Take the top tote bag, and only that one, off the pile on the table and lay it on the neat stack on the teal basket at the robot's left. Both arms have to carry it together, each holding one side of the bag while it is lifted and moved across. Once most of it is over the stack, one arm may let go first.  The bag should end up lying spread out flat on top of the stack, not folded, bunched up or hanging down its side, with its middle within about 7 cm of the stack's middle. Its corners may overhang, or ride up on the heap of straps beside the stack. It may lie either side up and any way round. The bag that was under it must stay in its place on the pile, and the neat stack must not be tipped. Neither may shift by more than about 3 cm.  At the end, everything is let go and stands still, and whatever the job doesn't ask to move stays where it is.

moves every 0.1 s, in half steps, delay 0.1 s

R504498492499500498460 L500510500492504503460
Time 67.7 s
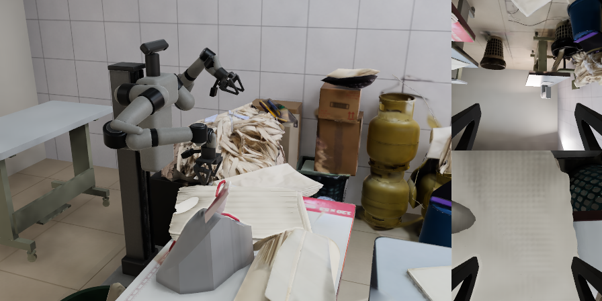C520 R480678648500600502538498592089e402619614 L515614756573562473531505595089e435628818

R509494484497498497460 L503514503485506506460
R515494471494498496461 L507526506476508509466
R520492461493498494481e510460492 L505528502472510510486e498556477
R524488455491498493500e512452491 L505534502470512511500e501562474
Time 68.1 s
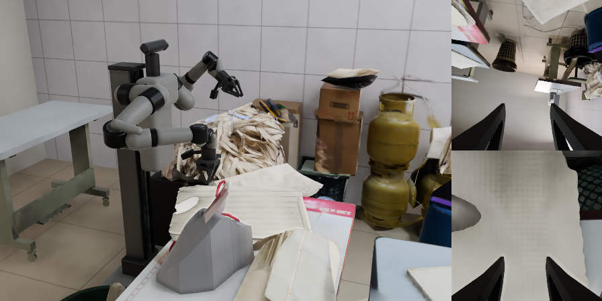C520 R480678645500600502537498593037e402618613 L515620755566564460536520591041e433632817

R525484446486498492500 L506526500469512507500
R527486445486498492500 L506530500469512509500
R524490450489496493500 L507538495470514511500
R529488445488496492500e510484498 L507538491473514512500
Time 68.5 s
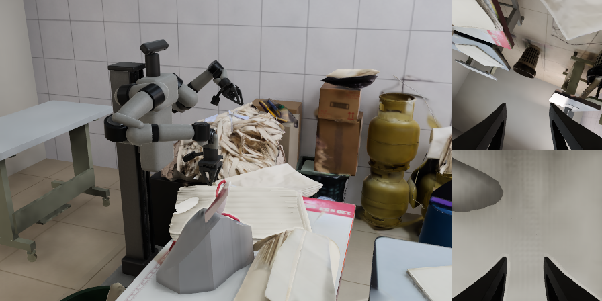C520 R483677637503600496535503594035e404612612 L515629753553559440543543580040e433643812

R532486443488496490500e510484498 L508538488473514512500
R530486438488496490500 L510542486473514512500
R529490434486496490500 L510548481471514513500
R531490433486496490500 L510546471477514513500e514532474
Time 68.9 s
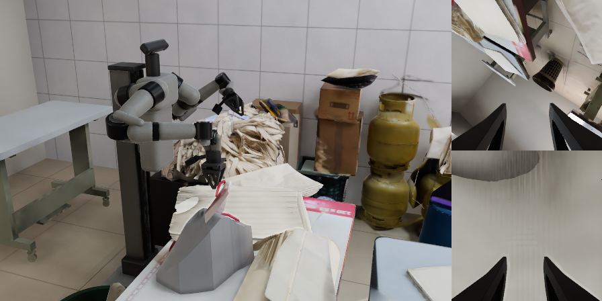C520 R487675626508599489533508594035e406611612 L514639748537552423546562564040e435651807

R531490433488494492500 L513546465481512511500e516524479
R527490441488494492500 L512538468486510509500
R526492443488496492500 L509538462490508508500
R524494444489494493500 L512538457495508508500
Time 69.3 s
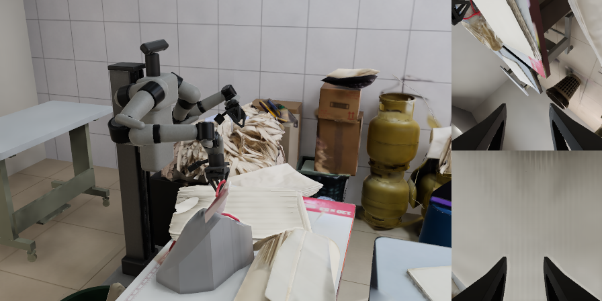C520 R492674614513598482529514595035e408614613 L515650741524545414546573551040e438656802

R524496438489496493500 L511542449496508508500e516502498
R520494463493498494500e513500500 L512522474e507490514
R517496466494498496500e511496500 L508522469505502502500
R516496451490494495500 L505530451508502504500
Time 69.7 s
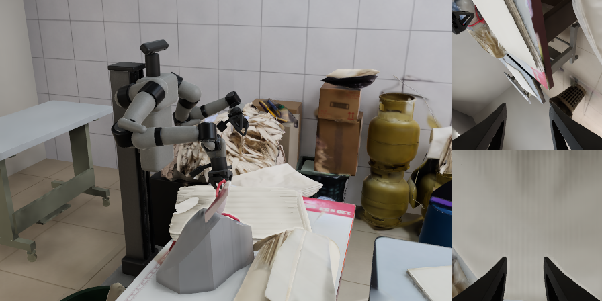C520 R495675605516596478527517595035e411618614 L516657733518544412544576547040e441657801

R519492435487496494500 L507540440510502505500
R514498469494498496500e510506503 L513520467506500500500e519484516
R510508475495496498500e508506504 L513516465512498498500e525478521
R512500457490496497500 L510524452517496500500
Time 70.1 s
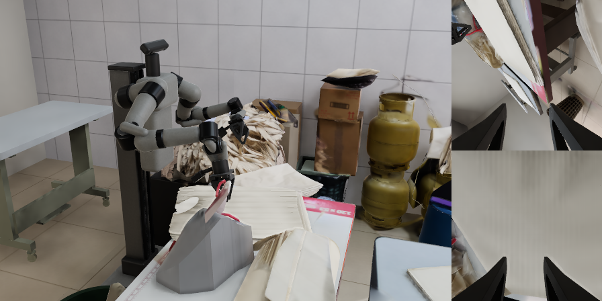C520 R497675597519595474524521595035e413621615 L516663723514549414542576549040e444656803

R518490444489496493500 L504532435518498502500
R514502474 L512512464510498498500
R507506478496496500500e500480494 L515510465514496497500
R512502468493494498500e494450485 L518520451523492498500
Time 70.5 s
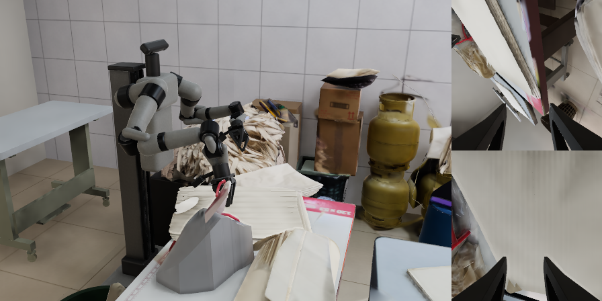C520 R499676590521593471521525594035e415625616 L515669713512556418540573556040e450653804

R510490445488496496500 L510522434525494499500e550502475
R507480450488500496500 L517506464515496494500e530508476
R508488463490498497500e502458493 L520500461513492495500
R509498462492496496500e504454494 L519512448523488498500
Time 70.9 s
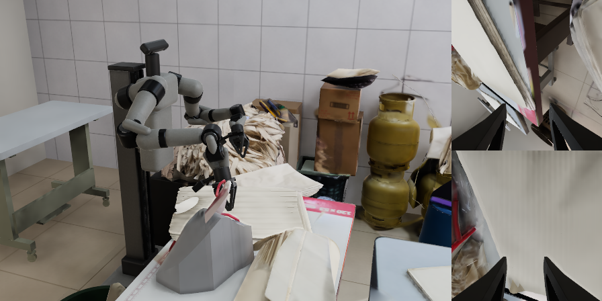C520 R500677584523592468518528594035e415618614 L515673702513567427538564566040e457653801

R505490451490498497500 L513510442523490498500
R513480448488498496500 L524504444523488494500
R513490455490496495500 L523510440528486496500e545516432
R507498467493496498500e511468500 L517504449520490497500e535516438
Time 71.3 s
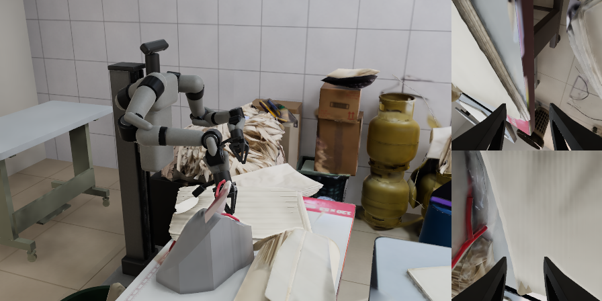C520 R501677576525590464516533593035e416612613 L514678691517579441534551579040e465654793

R509500473495496498500e513464501 L520498446519486495500
R515488465493496494500 L521508441528482496500
R517478464492496495500 L511500449518490497500
R510492471493496498500 L520494450520488497500
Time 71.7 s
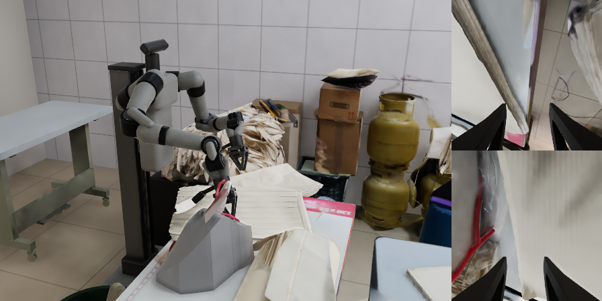C520 R501679571526589463514535593035e418608614 L514680680520587456529537588040e472656780

R509502473495494498500e517480505 L520506444531482497500e555474429
R509500479495496498500e517472505 L507498449518490497500e550468451
R512486476494496496500 L519486459514490493500
R522482479495496493500 L523498464519486495500
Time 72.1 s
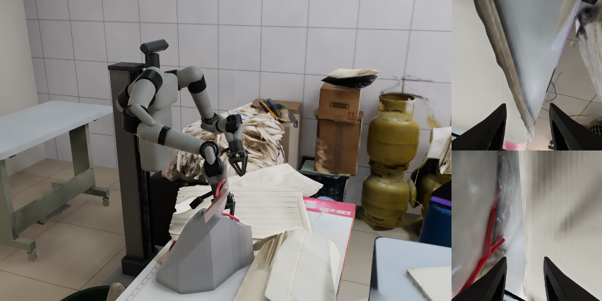C520 R500681567526588461511537592035e420605614 L515682671524593472522523595040e480653769

R512494481495496498500 L504500454521490499500e537466439
R508498488 L508492469511492496500e539458468
R511494490 L516488479509492495500
R515488488495496498500e517478506 L513494478509492497500
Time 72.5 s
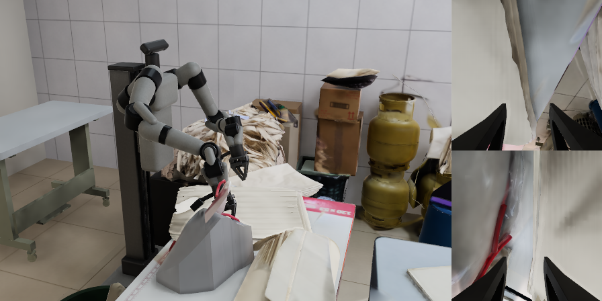C520 R501682564528588460511538592035e422603615 L516683664527595484517512598040e486648760

R510490488495496498500e515478507 L504500477512494498500e526464467
R514488493 L505494479509494497500e531456476
R516488498 L513488484506494498500
R513494501 L509490484504496499500
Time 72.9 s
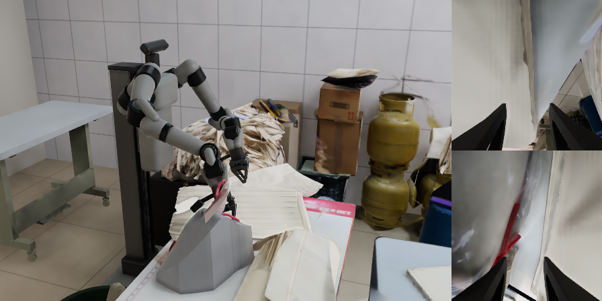C520 R501681561528586458509541591035e424600616 L516684661528596492514504599040e490642756

R511496500e518482508 L503496486504496499500e522464483
R510496498e519478510 L507496489506496498500e526454484
R515488501500500496500 L510492488505496496500
R524484506502498493500 L514492491503494497500
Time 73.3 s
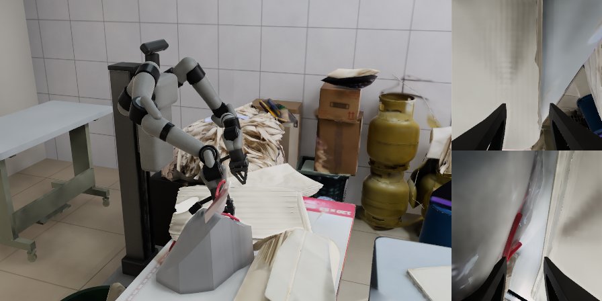C520 R500682560527586457509542590035e426599617 L516684659528596496512501599040e493637753

R515494507 L505492490e511476490
R512498508e510492505 L508494497e511476496
R509498507e510492505 L510492498
R510494505 L509498501
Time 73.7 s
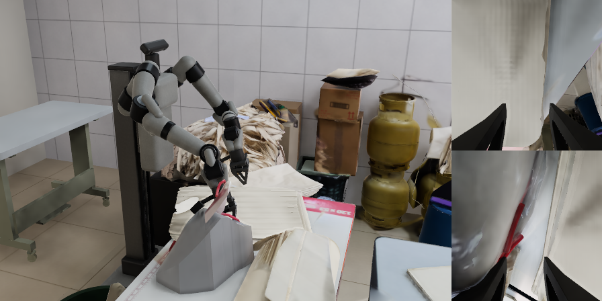C520 R501682560529586458508542590035e426598617 L516683658528596496512500599040e494634751

R509492501 L507498502
L507498502
L504498500
hold
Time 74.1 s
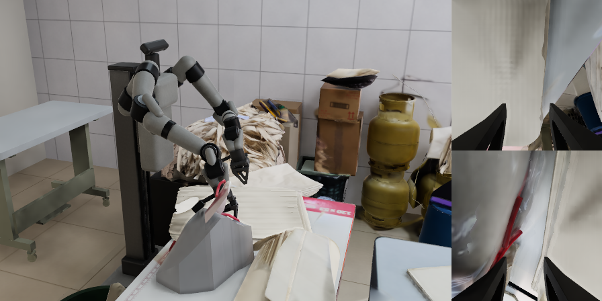C520 R503681560530586458509541591035e427597618 L517683658529596497511500599040e494634751

hold
hold
hold
hold
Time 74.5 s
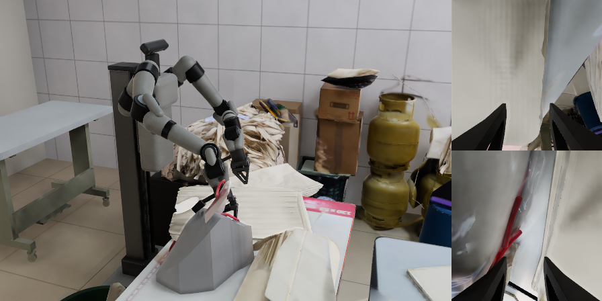C520 R502681560530586458509541591035e427597618 L517683658529596497511500599040e494634751

hold
R499502503 L501502502
R500504506 L501504504
R501504508 L500506506e513470506
R501504508e512486508 L500506506e517460506
R499506509e514484510 L503502509
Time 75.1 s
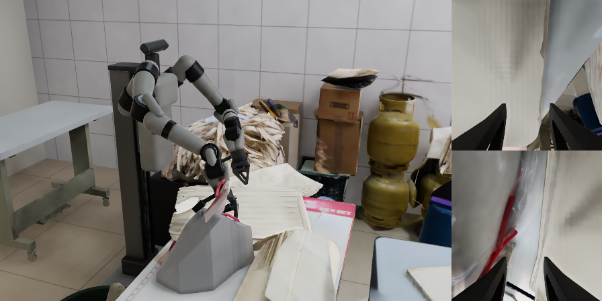C520 R502682562530586459509540591035e427597618 L517684658528596497510500599040e495631752

R507498502 L503502508
R514492503 L498506507e510472503
R504502505 L497506503e511464502
R500504506 L502502506
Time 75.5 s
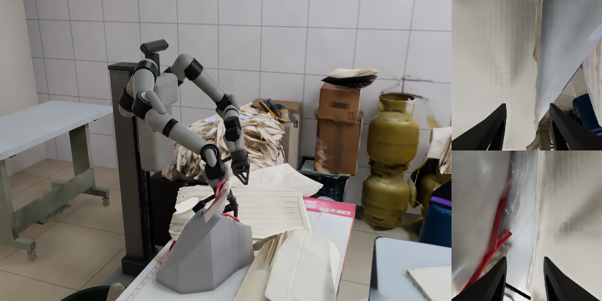C520 R503683563530586459509540591035e429595619 L517685660528596497510500599040e497627753

R501506508e512490508 L504500505
R500508504e514490510 L500506504
R505500496 L498508501e507476495
R511496496 L496512500e506472493
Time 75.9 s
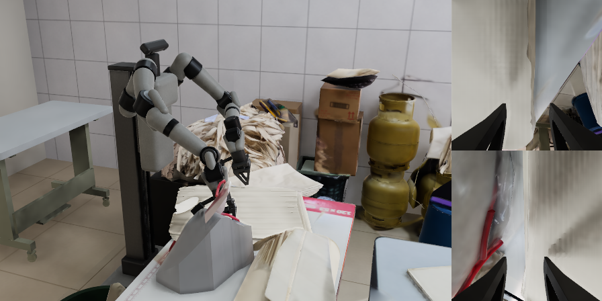C520 R502685565529587460508540591035e430594620 L518686661529596497510500599040e498624753

R500506496 L500508500
R499510496 L499506496
R499512496 L497508497
R499512498e515502507 L496510495e502486493
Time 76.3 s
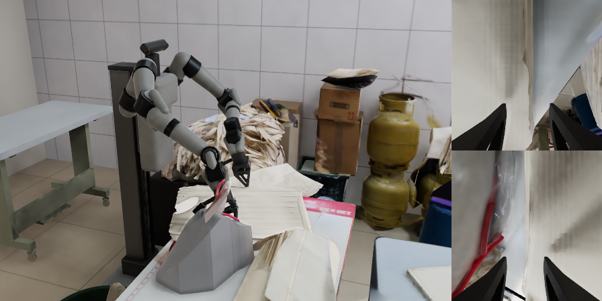C520 R503686565530586459509540591035e431594620 L519688661529596497510500600040e499621753

R500510496e516500509 L494510496e503484490
R504506499 L494506496
R504506499 L495506493
R500510500 L492512495
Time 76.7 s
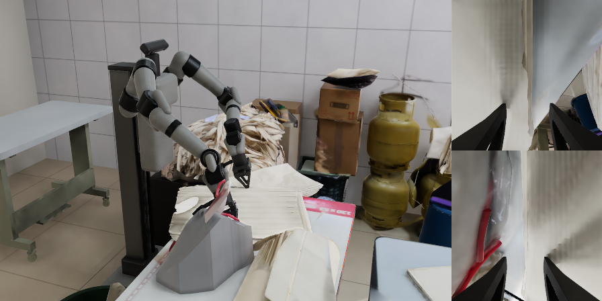C520 R503687565530586459509540591035e432595621 L519690662529596497509500600040e499619752

R500512500 L492510495
R498516501 L492510495
R498518501 L492512495e501492491
R496518501 L492514495e500492489
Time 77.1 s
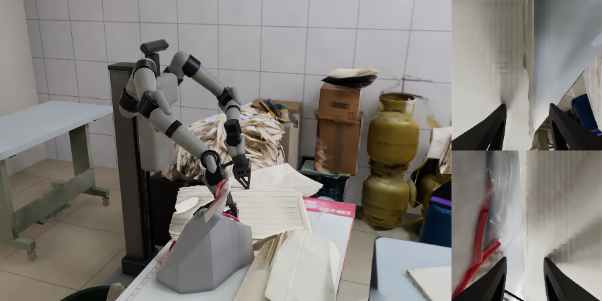C520 R503688564530586459509540591035e433595621 L519691661529596497509500600040e499619751

R500500500 L500500500500500500500
R500500500500500500500 L500500500
R501500502 L496502500
L496504500
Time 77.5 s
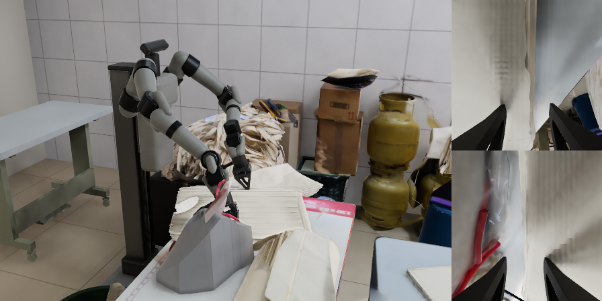C520 R503688564531586459510540591035e433595621 L519691661530595497509500600040e499617751

R496504500499500503465 L489500498501502502460
R494508500500500504465 L483498495501504504460
R494514500499500503479 L485502499501502504475
R496516500499500503492 L487504499501502502492
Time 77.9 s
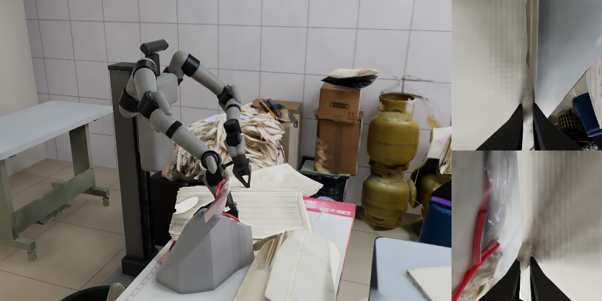C520 R503689564530586459510540591009e433596621 L519690661530595497510500600009e499617751

R496514500499498503492 L489504498501502502492
R496512500499498503492 L489504500501502502492
R496490501 L489486498
R495470504 L488466496
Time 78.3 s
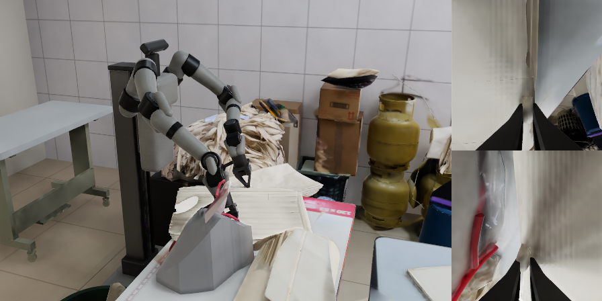C520 R503690565530586459510540591009e433595621 L519690661530595497509500600009e499616750

R501428519 L489426481
R507394531 L492394460e509446478
R509370518 L495370463e508430482
R501370497 L495370481
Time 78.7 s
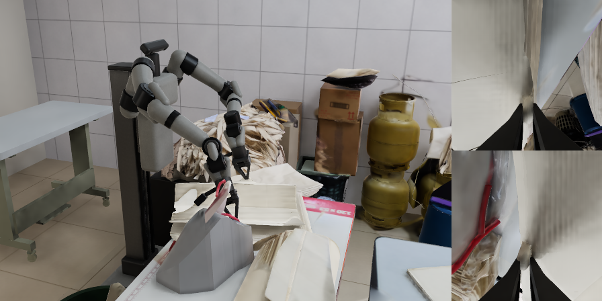C520 R504676570530587460508540592009e429587621 L518677658527596498509500600009e500611750

R497420491 L493422494
R500470496 L497478503
R497504503 L491508505
R498504505 L491506505
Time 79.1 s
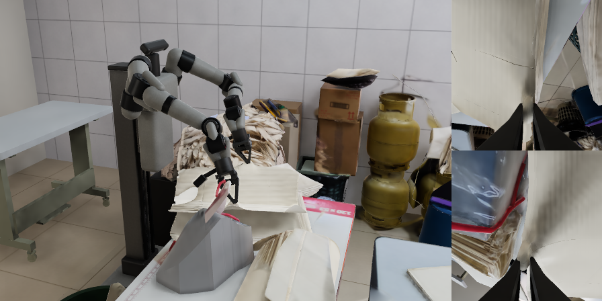C520 R503662568530586458509541591008e426580622 L519662656530595496509501600009e501603749

R500502504 L492504503
L492502503
L494502500
L496502500
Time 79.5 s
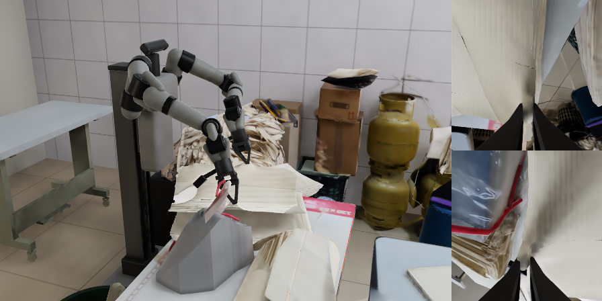C520 R503663569530586458509541591008e426580622 L518663656529596497509501600009e501603749

hold
hold
hold
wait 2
R507490525 L509490524
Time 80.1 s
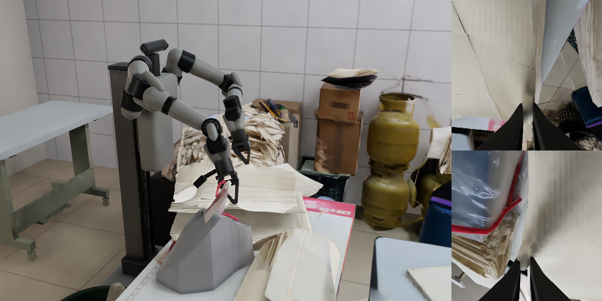C520 R503663569530586458509541591008e425580622 L518663656529596497510500600009e501603750

R516480549 L517482551
R525476561 L528480569
R529476560 L533484571e496450563
R526484563 L529484566e491446561
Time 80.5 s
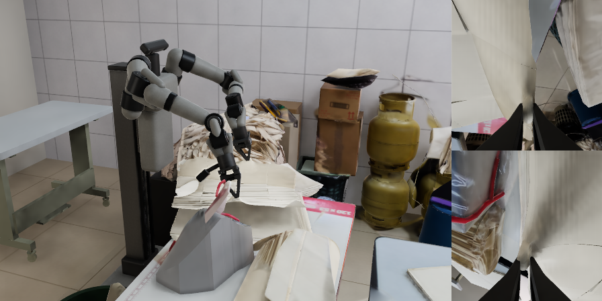C520 R506661580529587460509540591008e425578623 L520662667527596498510499600009e501601758

R517488541 L521486545
R520490544 L520488544
R519492553 L521492556
R525494568 L525496572
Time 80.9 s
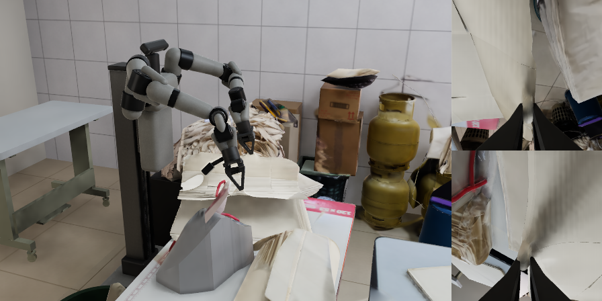C520 R509660590529587459509540591008e425576624 L523660677528596498510500599009e500594768

R522492547 L521496550
R520492544497498497492 L517494547
R521492552e508506499 L518492553497500497492
R528492564e513506500 L524494570
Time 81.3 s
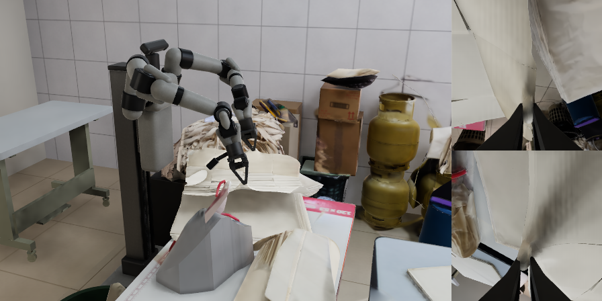C520 R513660602530586459509540591008e427575625 L527660689528596498510500600009e497591777

R522494543 L520496548
R520498544497498497492 L517496547497498497492
R525496555 L518494553496500495492
R532496569 L527496573
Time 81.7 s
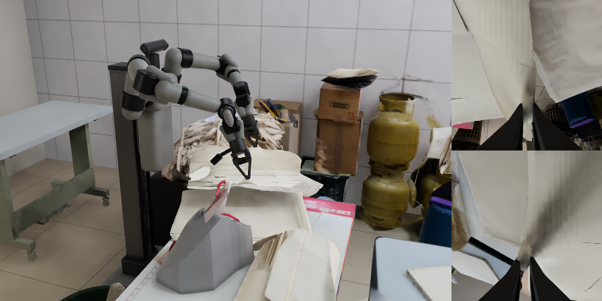C520 R516660613530586459508540591008e430576625 L529661700528596497509500600009e493587786

R526492548 L521496550
R525492544496496495492 L519496546499498496492e479498536
R526494552496498495492 L519496553496500495492e474498539
R531494565 L526500571496496495492
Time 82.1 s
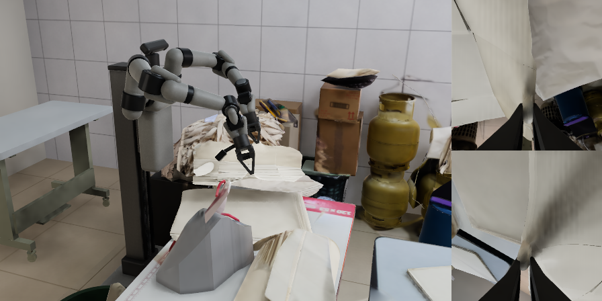C520 R521660624532586459508541591008e434577627 L532660711529596497508500600009e488585793

R526496552 L518504555
R524496547497498497492e521514505 L518500549
R524498553e526518507 L520500554
R529502566499498496492 L525502574499498496492
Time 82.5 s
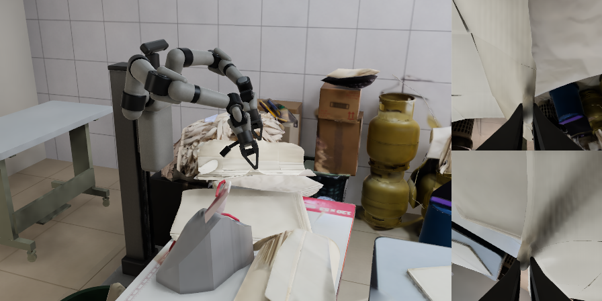C520 R525660635533585458507542591008e439578629 L535660722530595496507502600009e482583799

R524500549 L519500551
R526498546 L520502554500496496492e479500523
R526500554497498497492 L523504562e476500526
R532502569 L527508578499496496492
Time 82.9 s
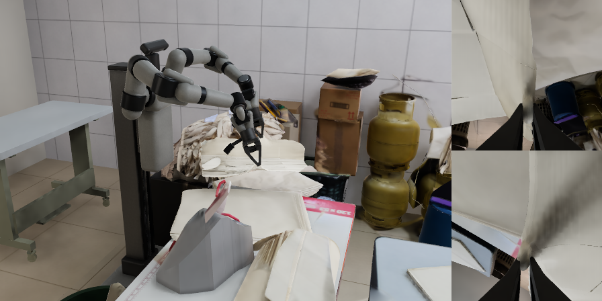C520 R529661646534584459506542591008e444580631 L538661734531595497506502600009e477581804

R523502549 L519504553
R524502540 L522506554
R528504547496502495492 L525508561500498494492
R534508564498500494492e539532524 L527512579500496496492
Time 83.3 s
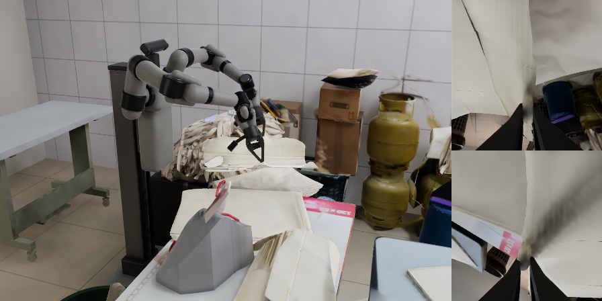C520 R533662658535584459505543590008e450582636 L541663744532595496505503600009e473580807

R523506551e527526516 L520504554
R519514540 L519510553
R522518543497502497492 L526514559500498494492
R528520564 L529518577500496494492
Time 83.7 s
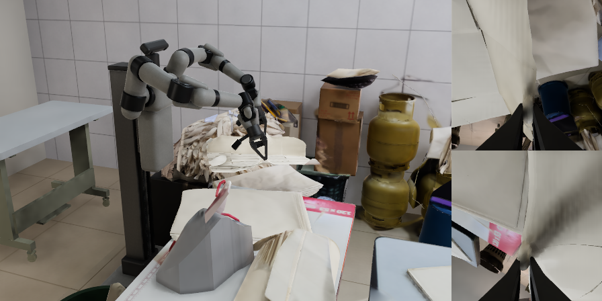C520 R537664669537583459504543590008e456587640 L544666755533594496504503600009e471579809

R520512548 L518512555
R518520538 L519520551
R524530540497500497492 L523528556
R528538552 L522538571
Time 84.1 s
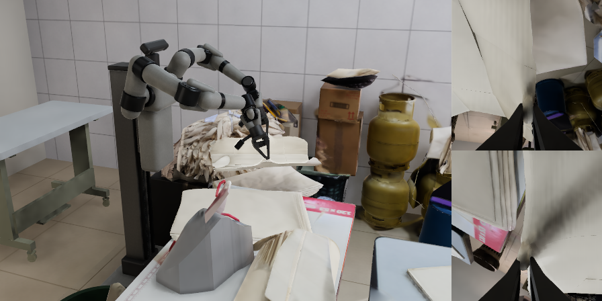C520 R541668680538584460504542591008e462591646 L547670766534594495503504600009e469579810

R523522538496498495492 L515524546
R524528523493500494492e518538525 L516528539
R528542519491500493492 L522540541500498496492
R527558526493500494492 L521556552e512536508
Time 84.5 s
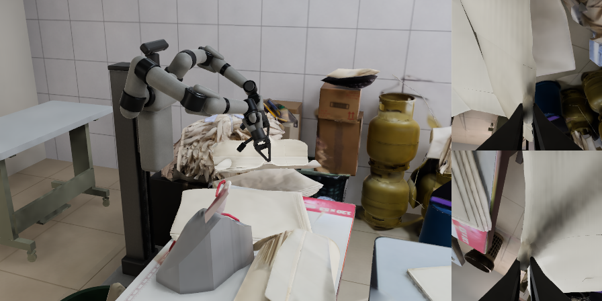C520 R543675689538584461503541591008e467598653 L549677775534594496502503600009e470582810

R520534525496498495492 L512542527e509530507
R517538517496498495492 L505550524
R519554512493498494492 L508558527
R518570513493500494492 L515568529
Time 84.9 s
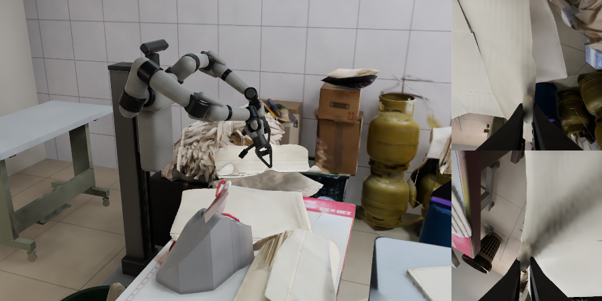C520 R546685695538583460504542591008e470605659 L551687782535594497501503600009e473588811

R511546513 L509548512
R514542508498498494492 L507548508
R521552499495500493492 L515556507498502494492
R516566498494500496492 L512566510
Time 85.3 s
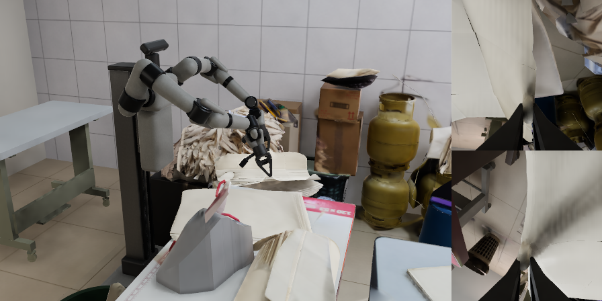C520 R547697698538583460504542591008e471612665 L552698785535594497501503600009e476595810

R508550504 L502554506
R510534498496496495492e497528514 L506540504e503540501
R513528489497498492492 L511532507e501536502
R508532482 L500536511
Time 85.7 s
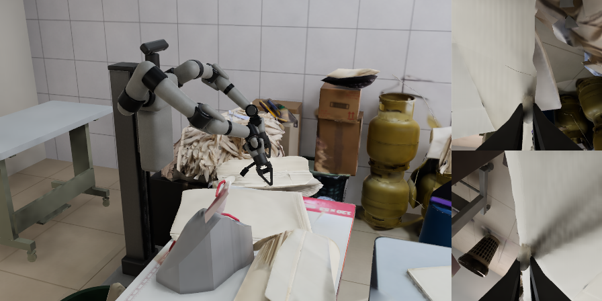C520 R547706698539583460504542591008e471618670 L554708788536593498500502600009e477602810

R506528483 L500532504
R508518488494496496492 L505524502
R512510491496496495492 L504518500
R512508491496498495492 L504514499
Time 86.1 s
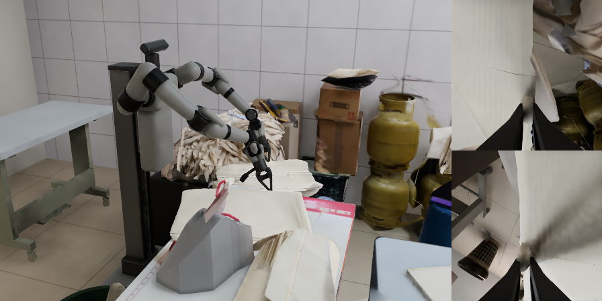C520 R547712696538583460504542591008e470621671 L553714790535593498501502600009e478607809

R512506491496498495492 L506510500
R512506491496498495492 L506510500
R512504491496498495492 L506510500
R512504491494498496492 L506510500
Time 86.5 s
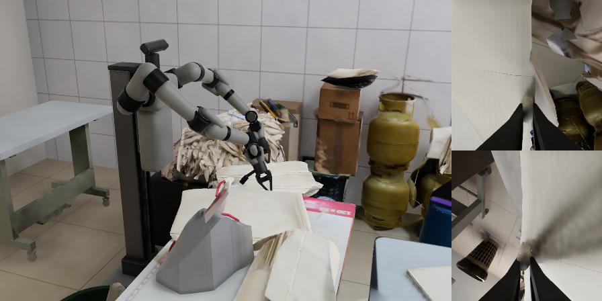C520 R547715696538583460504542591008e470622672 L553716790535594497501503600009e478609809

R512504491494496496492 L504510500
R512500491496496495492 L506504500
R512496491496498495492 L506500498
R512494491496498495492 L506498498
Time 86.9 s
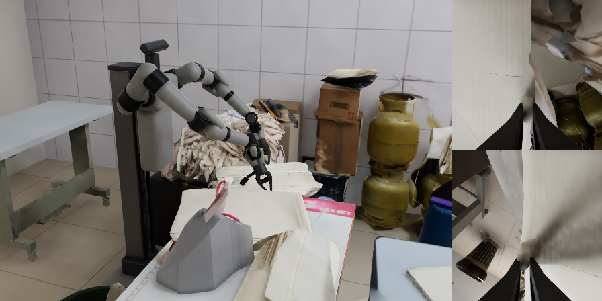C520 R547716695538583460504542591008e470623673 L553717791535593497501503600009e478610808

R512494491493498494492 L508498497
R512494491494498496492 L506498500
R511494490496498495492 L504500499
R508496493
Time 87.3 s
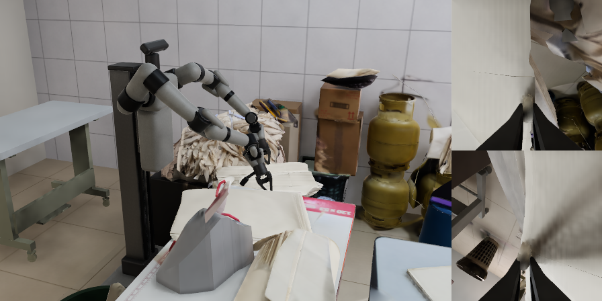C520 R547716695539583459504543590008e470623673 L553717791536593497501503600009e478610808

R507496495
R506496498
hold
hold
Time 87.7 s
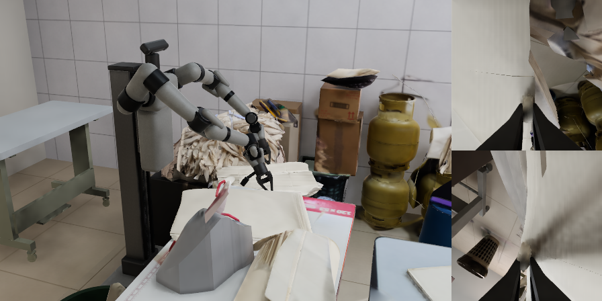C520 R548716695540582459504543590008e470623673 L554717790536593496501503600009e478610808

R501498497499500498528 L501500502500500500528
R502498499499500498528 L500500500500500500528
R499500498498500501522 L500500500500498500522
R496504500 L503498501500498500505
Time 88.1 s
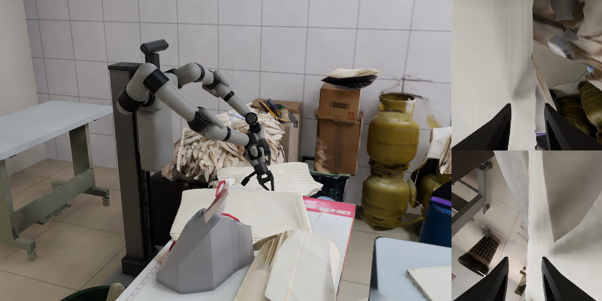C520 R549715695541582459504543590033e470623673 L553718790536593496502503600033e478610808

R495504498 L503498501
R497502499
hold
R498496501 L501492502
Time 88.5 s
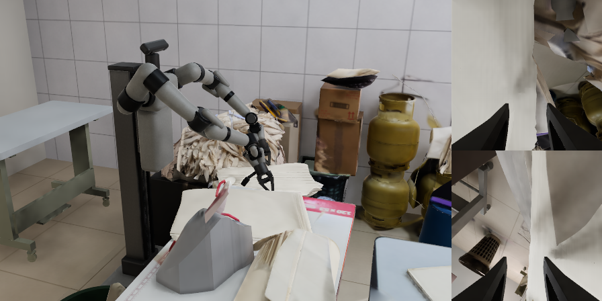C520 R549715694541581459504543590035e470622672 L553718790536593496502503600035e478610808

R498490501 L501488502
R494456502 L499454503
R489424500 L498422505
R478404491 L505390513
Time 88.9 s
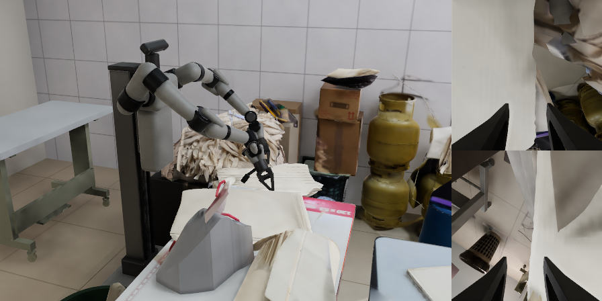C520 R549709696542581459504544590035e470620669 L552714790534594496501504600035e477606809

R468398484 L505382524
R456406478 L495392527
R449416478 L491406527
R465456485 L492446518
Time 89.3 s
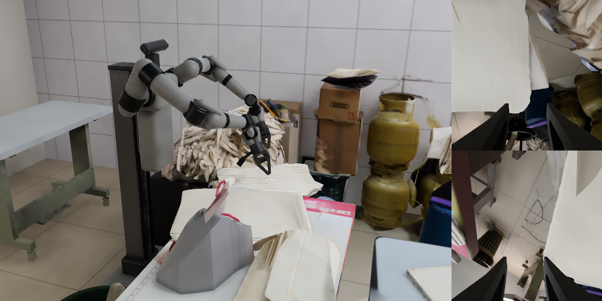C520 R543689694542581459504544590035e468610657 L552693793536593497501503600035e473592812

R484490491 L498478507
R489508498504502505500 L497498497
R488508502504502505500 L493502494
R492506503 L493502494
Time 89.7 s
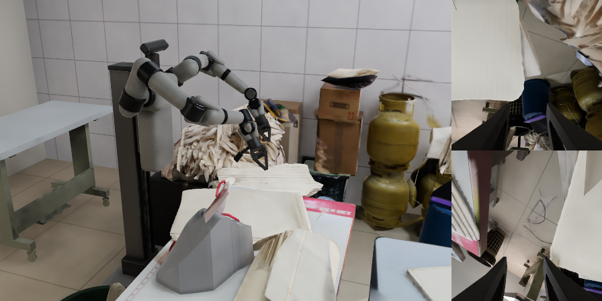C520 R540685692542581458504545589035e466607652 L553687796537593498501502600035e471587812

R496502506 L493502494
R497502503 L497500497
hold
hold
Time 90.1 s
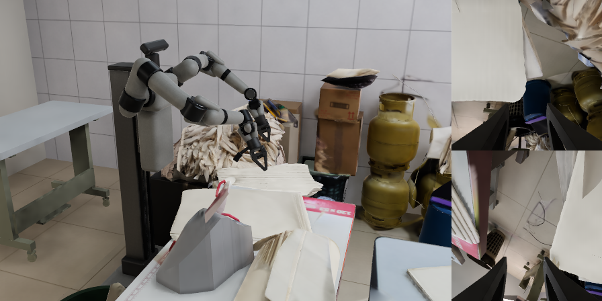C520 R540685692541581458504544590035e466607652 L552687795537593497501502600035e471587812

hold
hold
hold
hold
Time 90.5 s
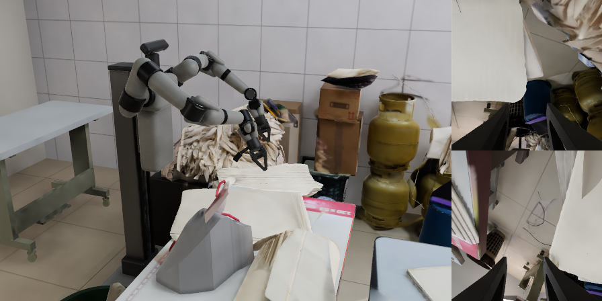C520 R540685692541581459504544590035e466607652 L552687795536593497501503600035e471587812

hold
hold
hold
hold
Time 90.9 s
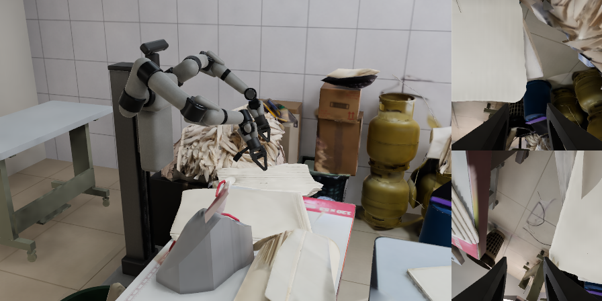C520 R540685692541581459504544590035e466607652 L552687795536593497501503600035e471587812

hold
hold
hold
hold
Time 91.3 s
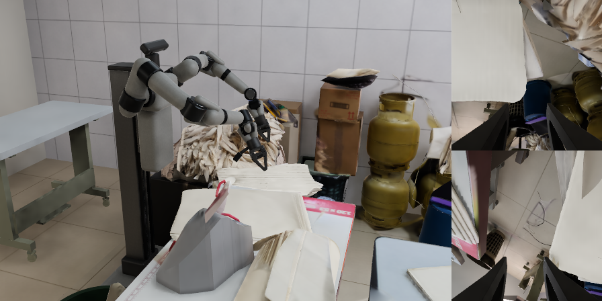C520 R540685692541581459504544590035e466607652 L552687795536593497501503600035e471587812

done
